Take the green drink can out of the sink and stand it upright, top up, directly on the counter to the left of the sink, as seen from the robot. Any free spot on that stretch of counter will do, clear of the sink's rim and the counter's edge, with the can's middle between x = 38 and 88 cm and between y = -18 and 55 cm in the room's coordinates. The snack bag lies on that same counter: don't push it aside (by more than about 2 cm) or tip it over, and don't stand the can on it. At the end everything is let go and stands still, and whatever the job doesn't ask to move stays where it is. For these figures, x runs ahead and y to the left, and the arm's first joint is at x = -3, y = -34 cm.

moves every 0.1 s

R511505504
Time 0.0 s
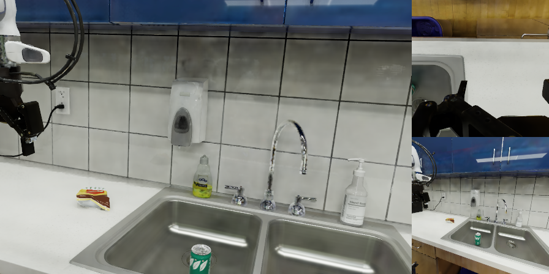C509 R406538384502599513403499523087e419449259

R521511509
R539519517499500500500
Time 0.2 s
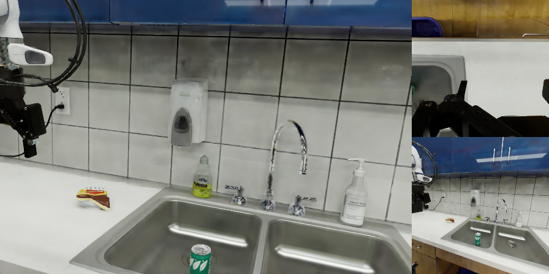C509 R408540385501599513403498523087e420448260

R555526524
R566532529498500500500
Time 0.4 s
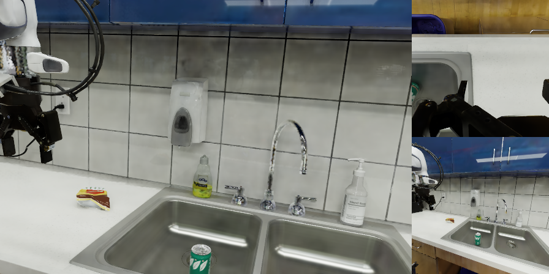C509 R416543388501599513403498524087e420446264

R572536532497500500500
R573538534496499500500
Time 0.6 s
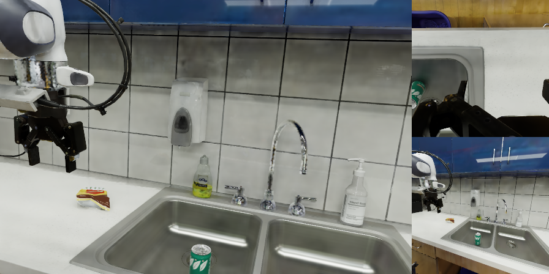C509 R426549392501599512403498525087e420444271

R573537536496499500500
R572535538496499500500
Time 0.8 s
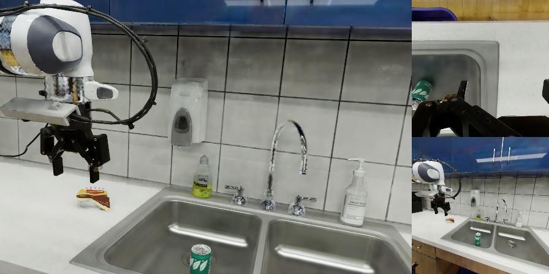C509 R436554396501599510403498525087e422442281

R573535540496499500500
R574535541495499500500
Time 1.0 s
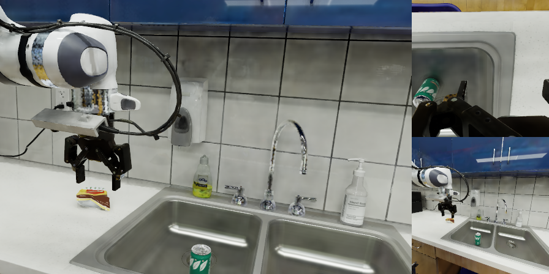C509 R446559400500600508403498526087e425441291

R575536541495499500500
R575537541496499500500
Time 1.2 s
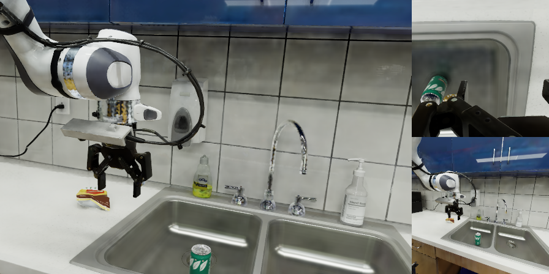C509 R457564405500600506404498526087e429441301

R576538541496498500500
R576538541496498499500
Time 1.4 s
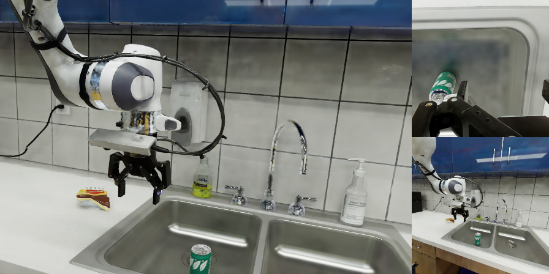C509 R467570409499600504404498526087e434443311

R577538541496498499500
R575541541497499499500
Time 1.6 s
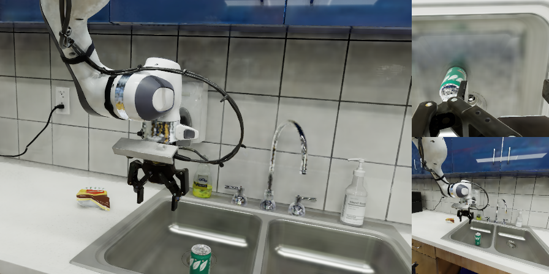C509 R477575414499600502404499527087e438446321

R573544540497499499500
R566547536
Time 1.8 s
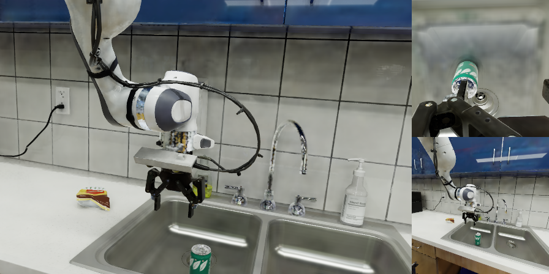C509 R486581419500600501404499527087e443450329

R559548534
R548545529
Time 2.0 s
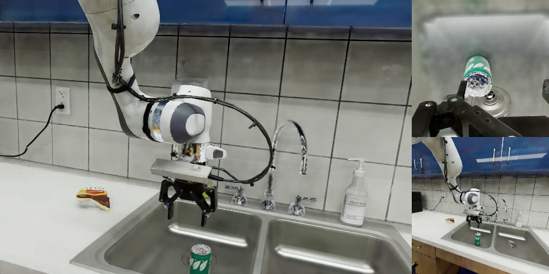C509 R494589422500600499404500527087e448455337

R540541525
R530533521
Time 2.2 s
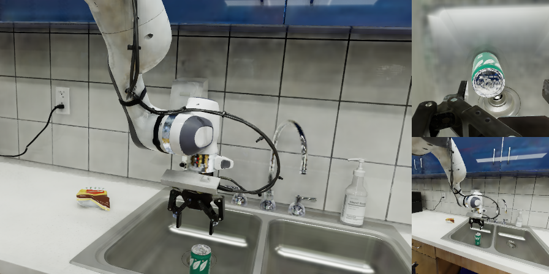C509 R499595425500600499404501527087e451460342

R524526518
R516515515
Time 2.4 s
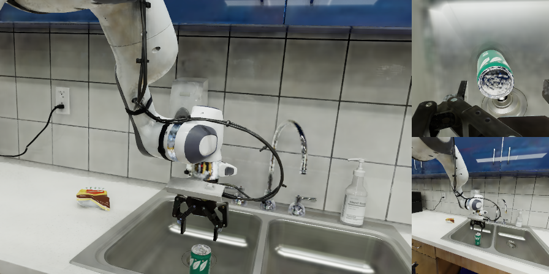C509 R501600426500600498404501527087e453463345

R511507512
R508501509
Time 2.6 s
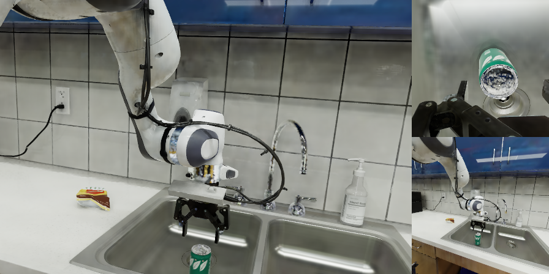C509 R502601427500600498404501527087e454465346

R507498508
R506497507
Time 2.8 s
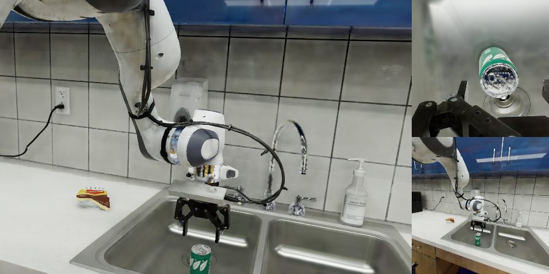C509 R503601427501600499404501526087e454465346

R506498506
R505499504
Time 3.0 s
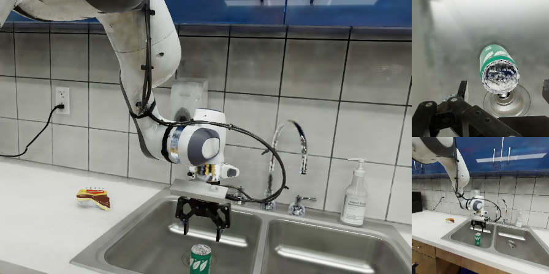C509 R503600428501600499403501526087e454465346

R503500503
R501501502
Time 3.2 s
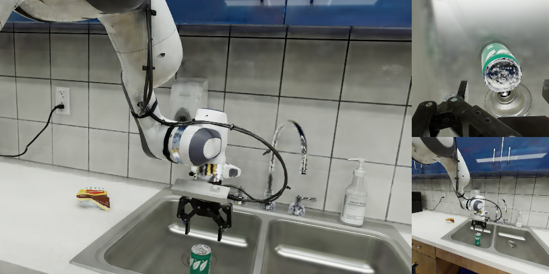C509 R504600428500600500403500526087e455465346

hold
R498501501
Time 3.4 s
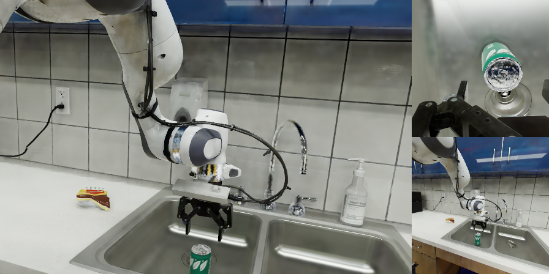C509 R504601429500600500403500526087e455466346

hold
hold
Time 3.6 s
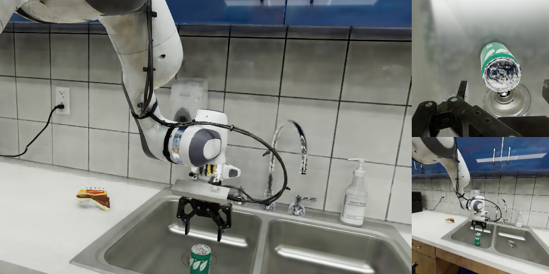C509 R504601429500600500403500526087e455466346

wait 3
R499509499
R498518499
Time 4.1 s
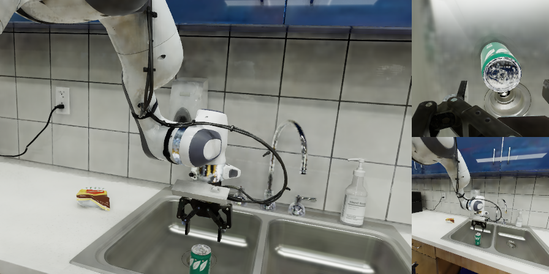C509 R504601429500600500403500526087e455466347

R498529498
R498537498
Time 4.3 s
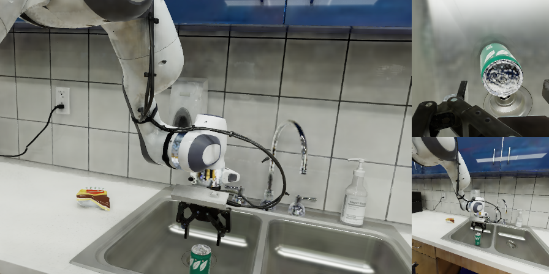C509 R504605429500600500403500526087e456468348

R499538498
R500535499
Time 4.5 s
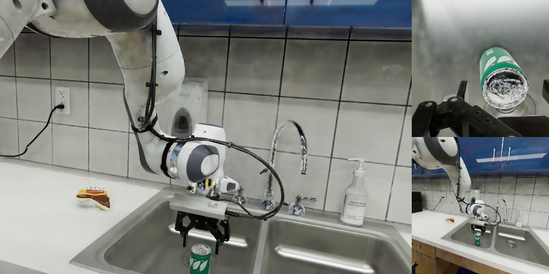C509 R503611428500600500403500526087e457471350

R501527501
R501521502
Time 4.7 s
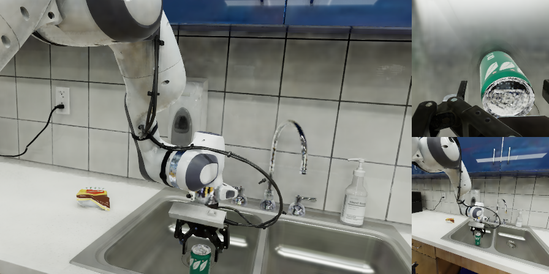C509 R503616428500600500403500526087e458473352

R501512503
R501506503
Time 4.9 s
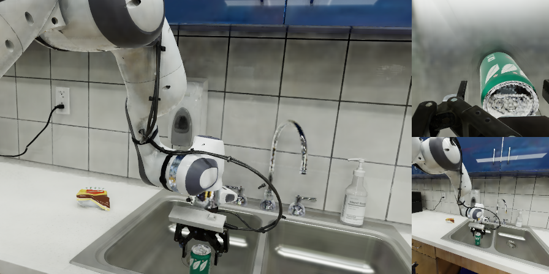C509 R503618428500600500403500526087e458474353

R501501502
hold
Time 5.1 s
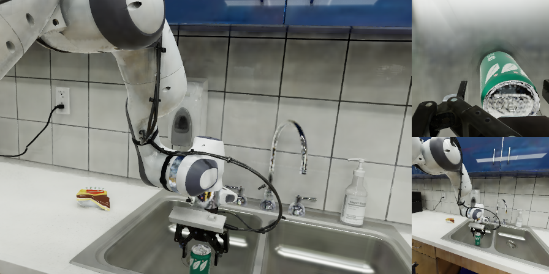C509 R503618428500600500403500526087e459475353

hold
hold
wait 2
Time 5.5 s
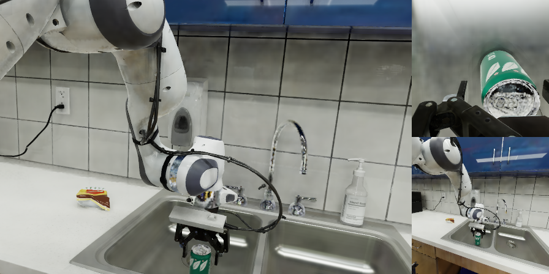C509 R503618428500600500403500526087e459475353

R500500500499500500460
R500500500499500500460
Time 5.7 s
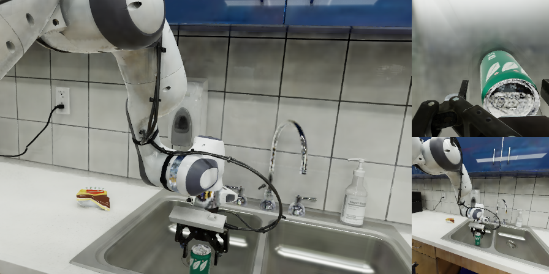C509 R503618428500600500403500526080e459475353

R500500500499500501460
R500501499499500501460
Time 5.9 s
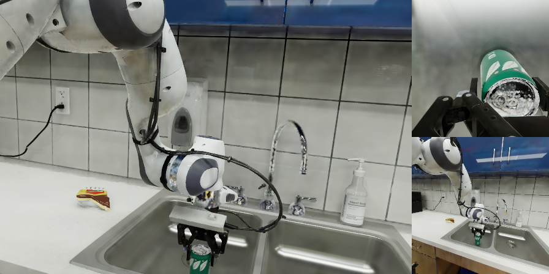C509 R504617429500600500403500526062e459475353

R499501499499500501460
R499501498499500501460
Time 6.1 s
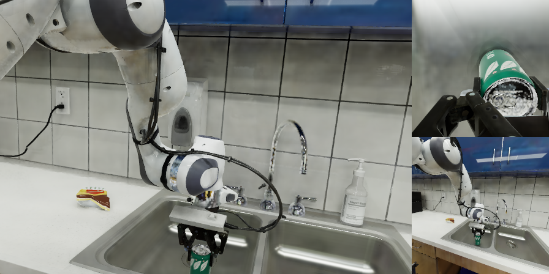C509 R504617429500600500403500526059e459475353

R499501498499500500460
R499501498499500500460
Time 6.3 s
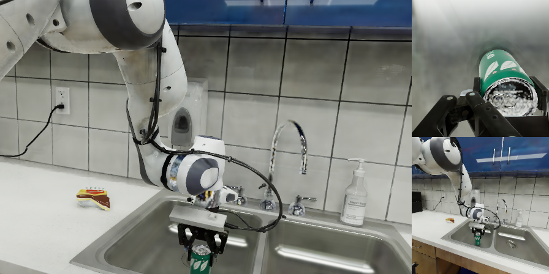C509 R504617429500600500403500526059e459475353

R499501498
R499501498
hold
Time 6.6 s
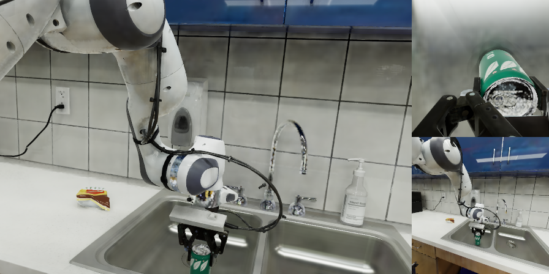C509 R503617429500600500403500526059e459475353

hold
R500493499
R500485499
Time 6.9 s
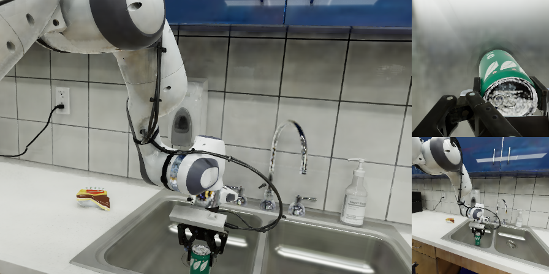C509 R503617429500600499403500526059e459475353

R500470499
R500455500
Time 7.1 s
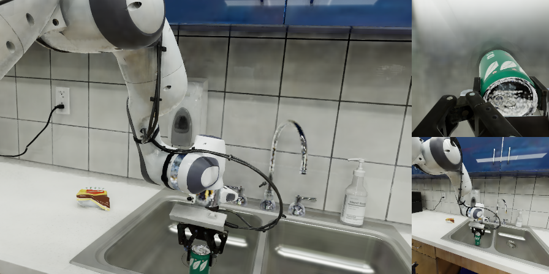C509 R503616428499600498403499526059e458474352

R501437501
R501423500
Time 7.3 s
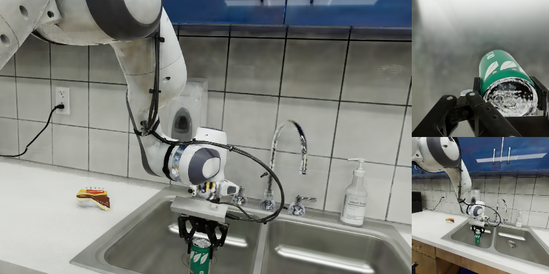C509 R503610429498600498403499526059e457471350

R499418498
R496419496
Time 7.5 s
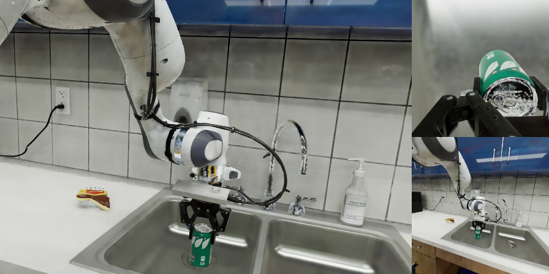C509 R503599430498600499403498526059e455466347

R491429494
R486439492
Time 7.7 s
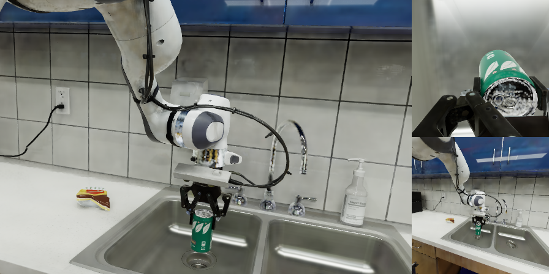C509 R503590431498600499403498525059e453462343

R484453491
R485462491
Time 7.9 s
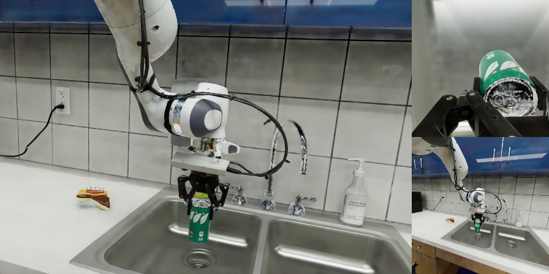C509 R500584431497600499403498525059e451459341

R489474491
R494482491500501497490
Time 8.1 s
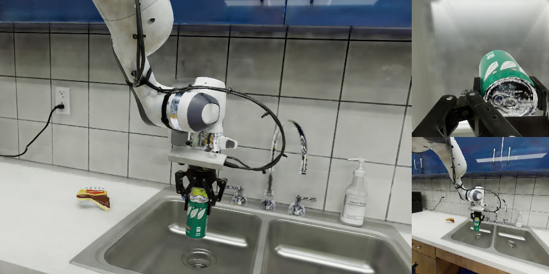C509 R499581430497600499403498524059e450458339

R497487491500501497490
R499489492501501497490
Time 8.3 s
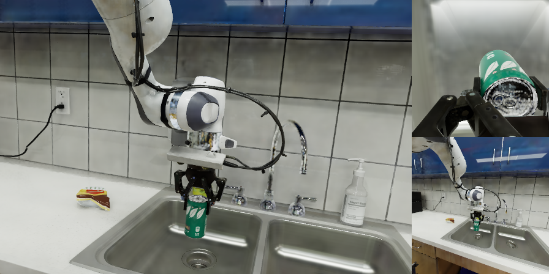C509 R498581430497600499403497524059e450458339

R500488493501501497490
R500488494501501497490
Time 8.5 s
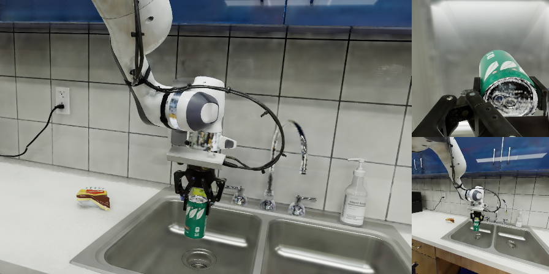C509 R498581429497600498403498524059e450457338

R501488495501502497490
R500491497501501497490
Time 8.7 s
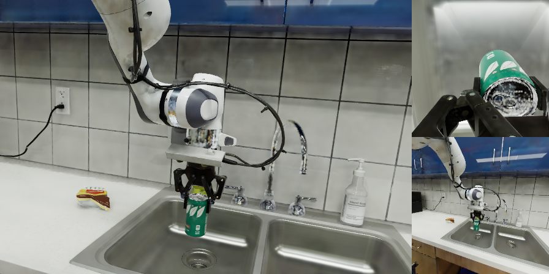C509 R499579428499600499403499525059e449456337

R500495498
hold
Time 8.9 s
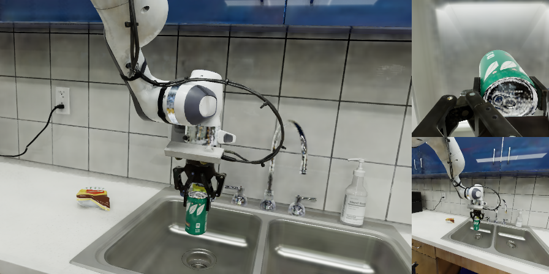C509 R498577428500600499403500525059e448455336

R500503502
R501504503
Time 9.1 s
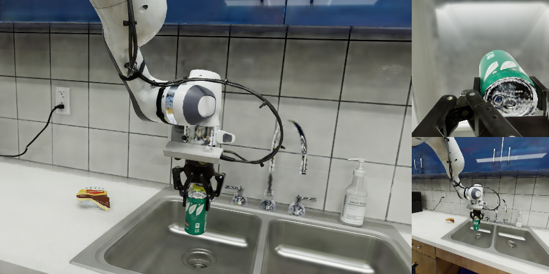C509 R498578428500600499403500525059e448455336

R502503503
R502502503
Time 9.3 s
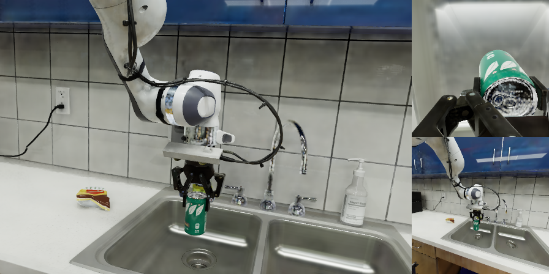C509 R498578428500600499403500525059e448455336

R502502503
R502502503
R502502503
R502502503
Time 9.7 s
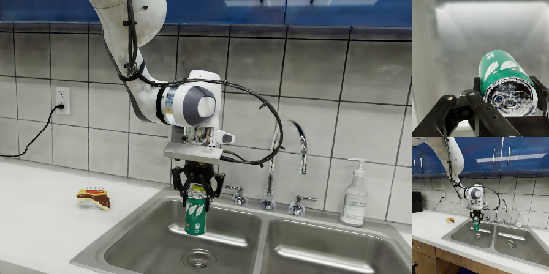C509 R498578428500600500403500525059e448455336

R502501503
R502501503
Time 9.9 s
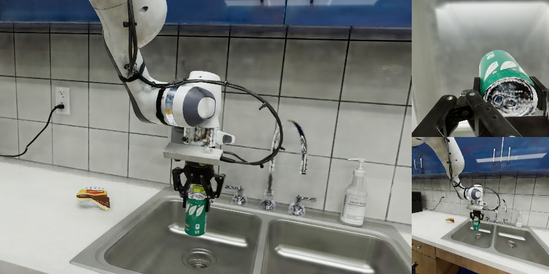C509 R498578428500600499403500525059e448455336

R502500503
R501499502
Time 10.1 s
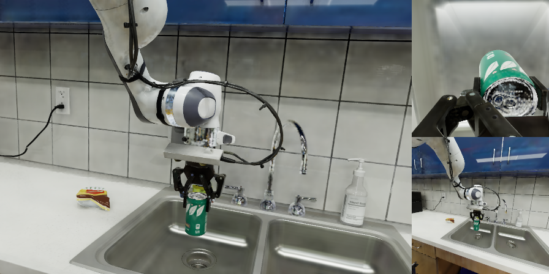C509 R498578428500600500403500525059e448455336

hold
hold
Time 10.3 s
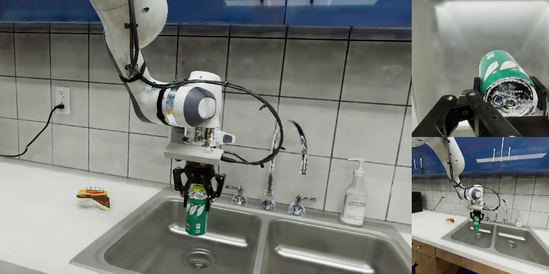C509 R499578428500600500403501525059e448455336

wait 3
R486498499
R472496499
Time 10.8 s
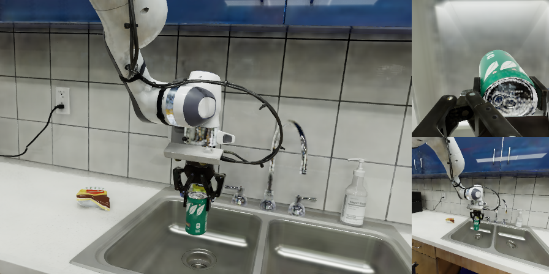C509 R498578429501600500403501525059e448455336

R450493498
R431490495
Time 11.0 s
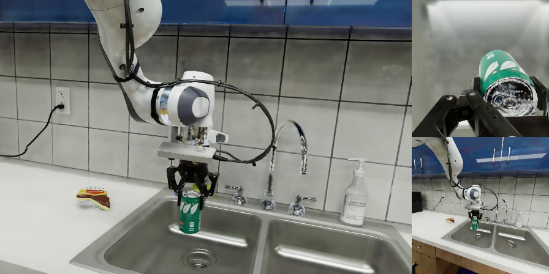C509 R492578431500600499403501525059e446455337

R418487490
R413484487
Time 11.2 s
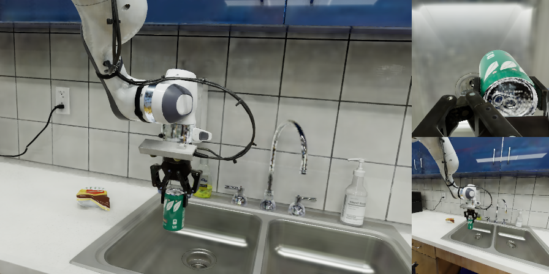C509 R479578431500600498403500525059e443453335

R413485484
R415487483
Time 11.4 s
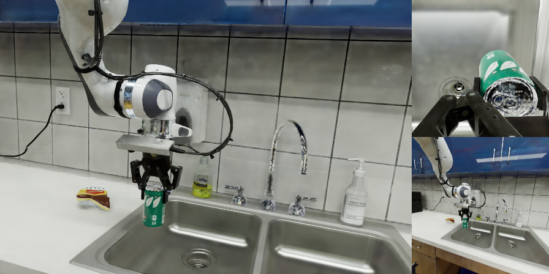C509 R466576431500600498403500525059e439451332

R417490483
R419493484
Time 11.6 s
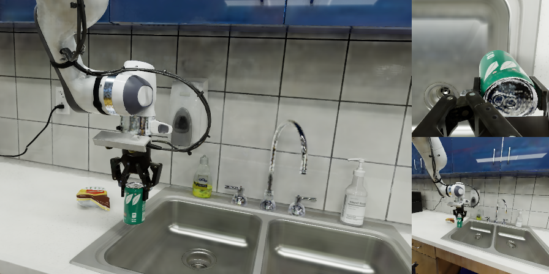C509 R453575430500600498403500525059e435449330

R420496485
R421497486
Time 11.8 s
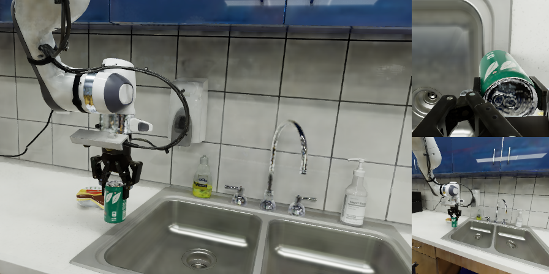C509 R440575429500600498403500525059e432448328

R425498487
R430498488
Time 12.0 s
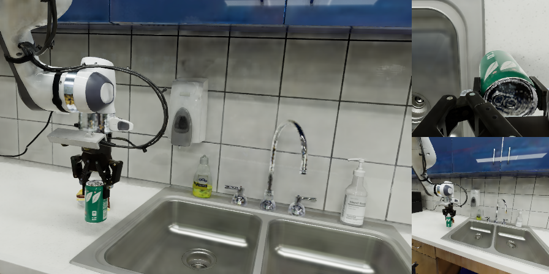C509 R428575428500600498403500524059e429448327

R438501489
R445503489
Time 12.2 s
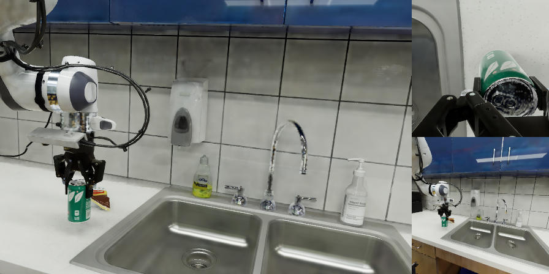C509 R418575427500600498403500524059e427447327

R458511490
R468519491
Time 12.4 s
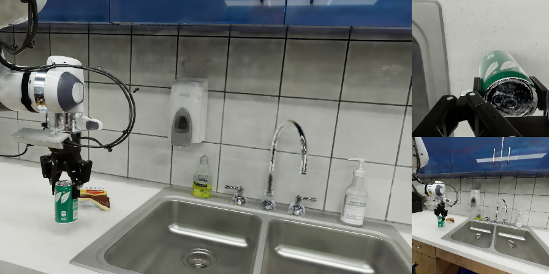C509 R411576426500600498403501524059e426448328

R481526493
R489530494
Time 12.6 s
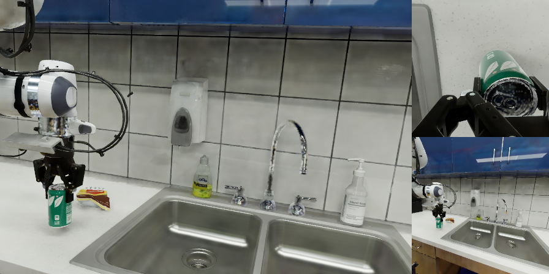C509 R407579426501600499403501525059e425448329

R495526495
R498521496
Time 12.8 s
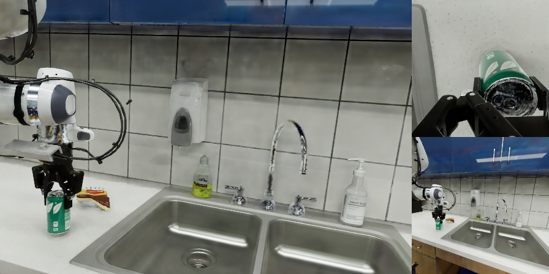C509 R407584425501600498403501525059e425450331

R499512496
R499506496
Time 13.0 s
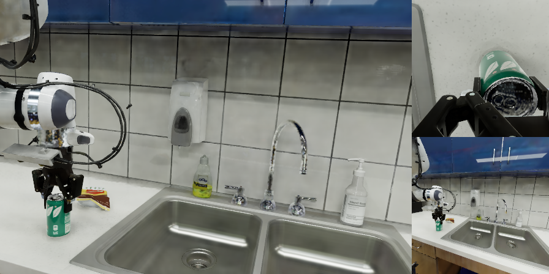C509 R407585426500600498403501525059e425450333

R500502496
R500502496
R500502496
R500502496
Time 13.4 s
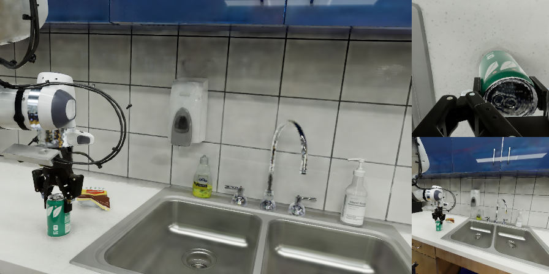C509 R407585426500600499403501525059e425450333

R500502495
R500502494
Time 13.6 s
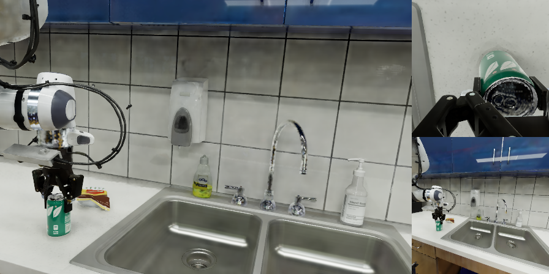C509 R407585426500600500403500525059e425450333

R500502494
R500502494
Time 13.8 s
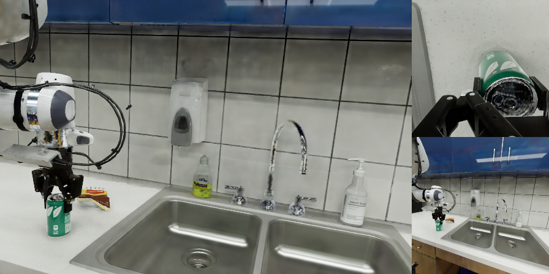C509 R407585426500600500403500525059e425450332

R500502494
R500502495
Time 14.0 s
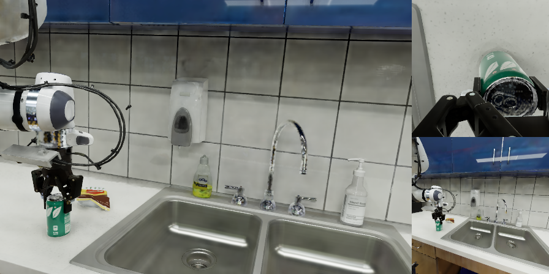C509 R407585425500600500403500525059e425450332

R500502496
R500502497
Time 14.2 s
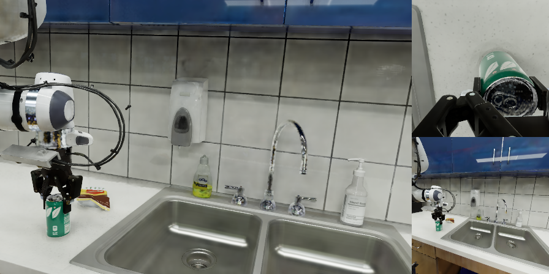C509 R407585425500600500403500525059e425450332

R501502498
R501501498
R501501498
R501502498
R501501499
R501501499
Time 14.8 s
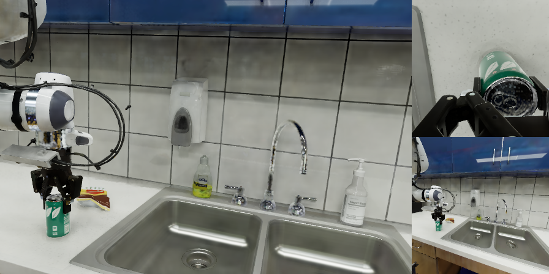C509 R407585425500600500403500525059e425450332

R501501499
R501501499
R501501499
R501501499
R501501499499500500529
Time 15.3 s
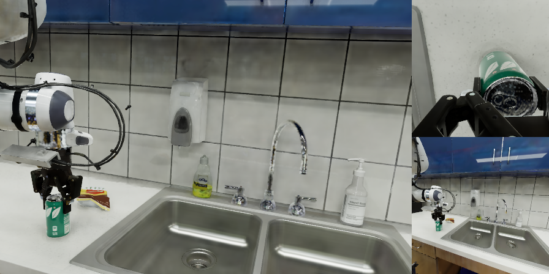C509 R407585425500600500403500525059e425450332

R501501499499500500529
R501501499499500500529
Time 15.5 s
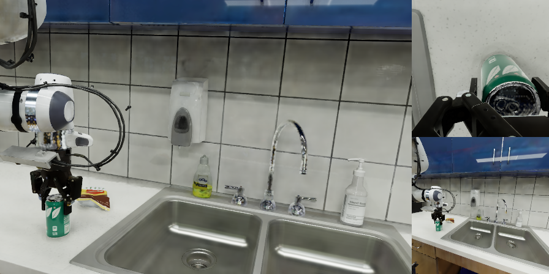C509 R407587423501600499403501525070e425450332

R500499503501500501522
R498495508502500501513
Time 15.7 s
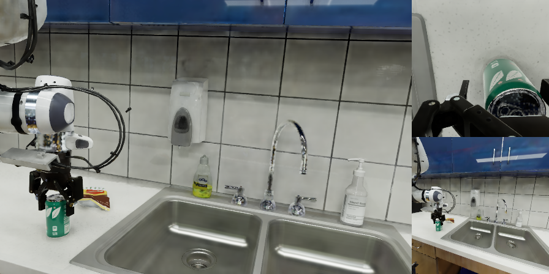C509 R407587422501600498403501526085e425450332

R498494509
R497494509
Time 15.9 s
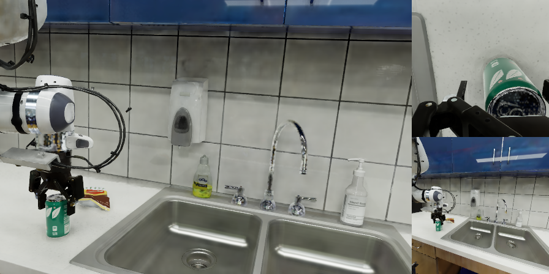C509 R407587423501600498403501526087e425450332

R498495508
R498496506
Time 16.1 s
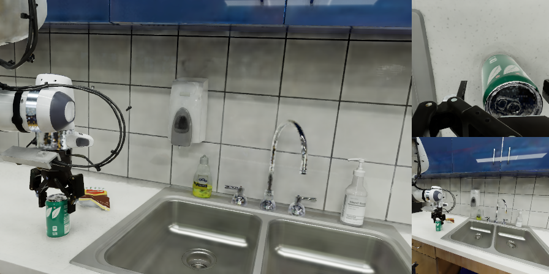C509 R407586424500600499403501526087e425450332

R498498503
hold
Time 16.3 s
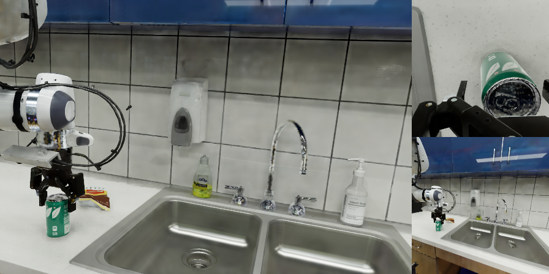C509 R407586425500600500403500526087e425450332

hold
hold
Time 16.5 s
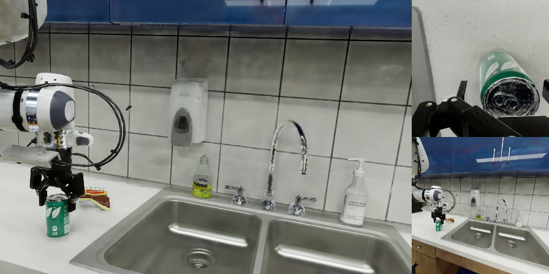C509 R407586425500600500403500526087e425450332

R500490499
R500479499
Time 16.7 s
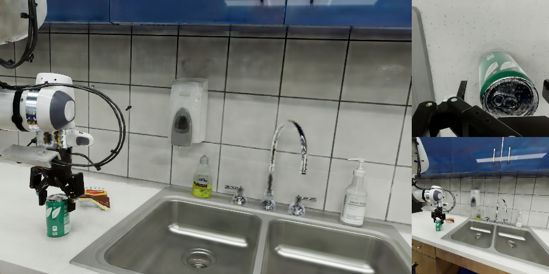C509 R406585425500600500403500526087e425449331

R500463498
R501450495
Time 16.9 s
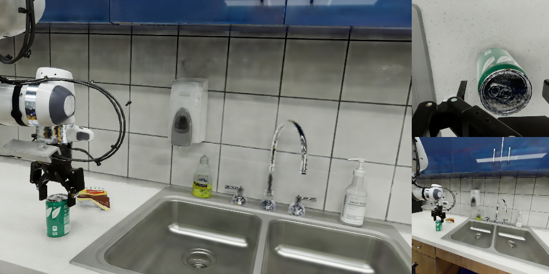C509 R406581426499600501403499526087e425448329

R501446491
R501447488
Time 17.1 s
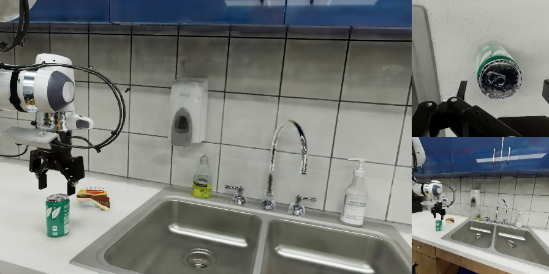C509 R406573426499600501403499526087e425446324

R500457487
R500465486
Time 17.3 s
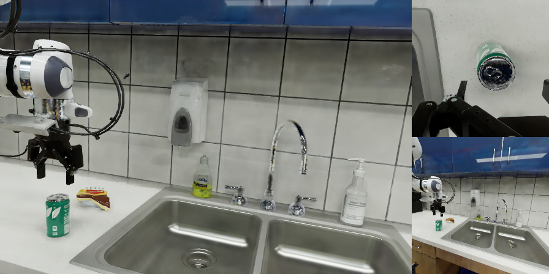C509 R406566425499600502403499526087e424445320

R501479489
R502490491
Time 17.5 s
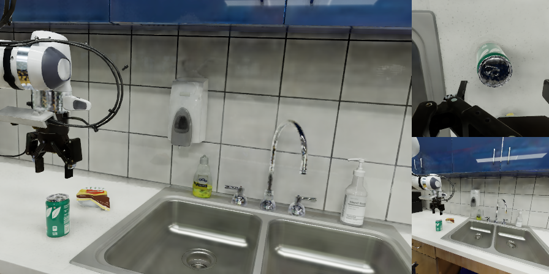C509 R405562424499600502403499526087e424444317

R502497493
R502500493497500499500
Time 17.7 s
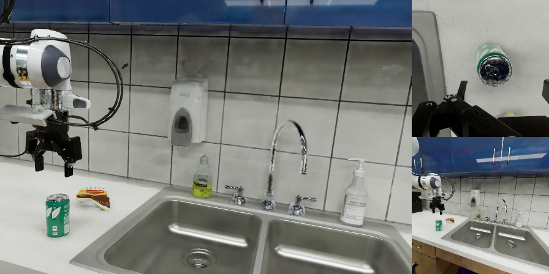C509 R406562424499600502403499525087e424444317

R502501493
R502501494
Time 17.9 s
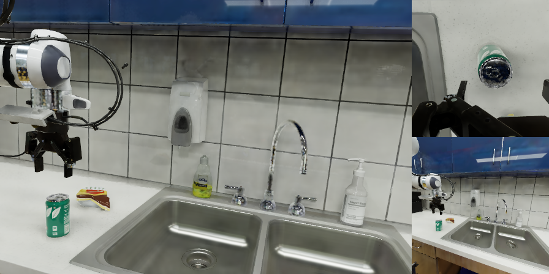C509 R406562423500600501403499525087e424444317

R502500496
R502499498
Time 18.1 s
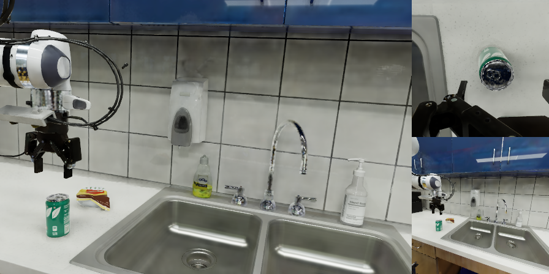C509 R406562422500600500403500526087e424444317

hold
hold
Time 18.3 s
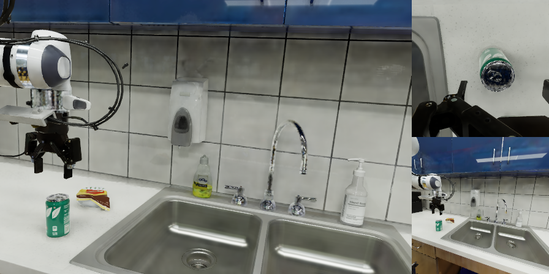C509 R406562422500600499403500526087e424444317

hold
hold
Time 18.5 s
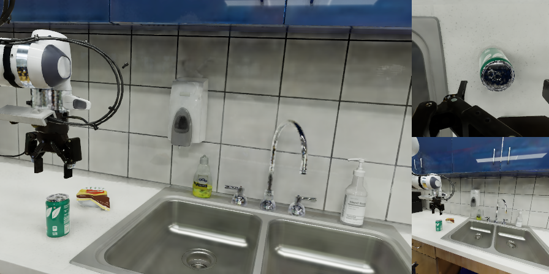C509 R406562422500600499403500526087e424444317

hold
hold
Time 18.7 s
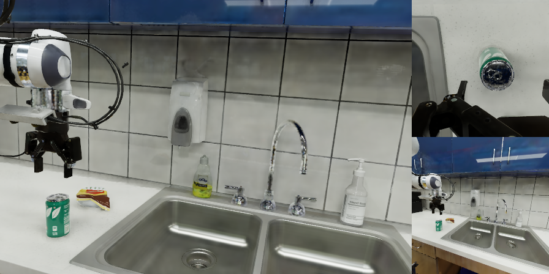C509 R406562422500600499403500526087e424444317

hold
hold
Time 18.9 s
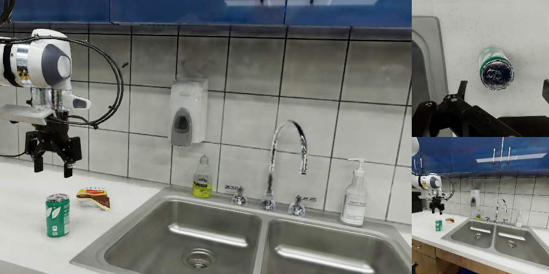C509 R406562422500600499403500526087e424444317

hold
hold
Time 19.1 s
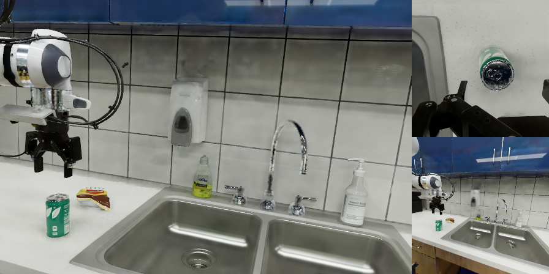C509 R406562422500600499403500526087e424444317

hold
hold
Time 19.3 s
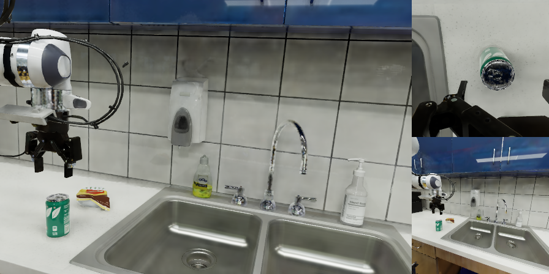C509 R406562422500600500403500525087e424444317

hold
hold
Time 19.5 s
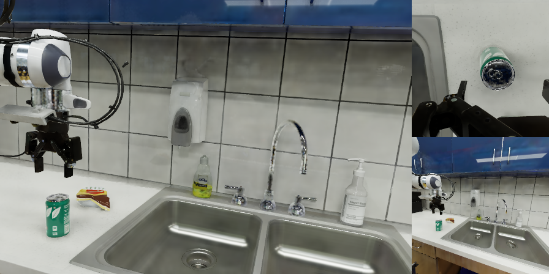C509 R406562422500600500403500525087e424444317

hold
hold
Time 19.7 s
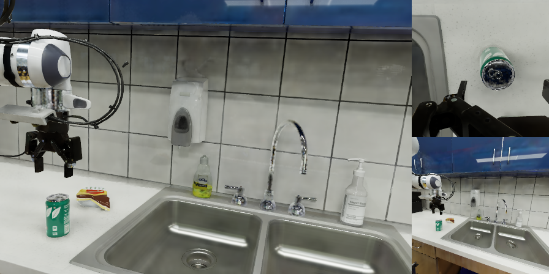C509 R406562422500600500403500525087e424444317

done
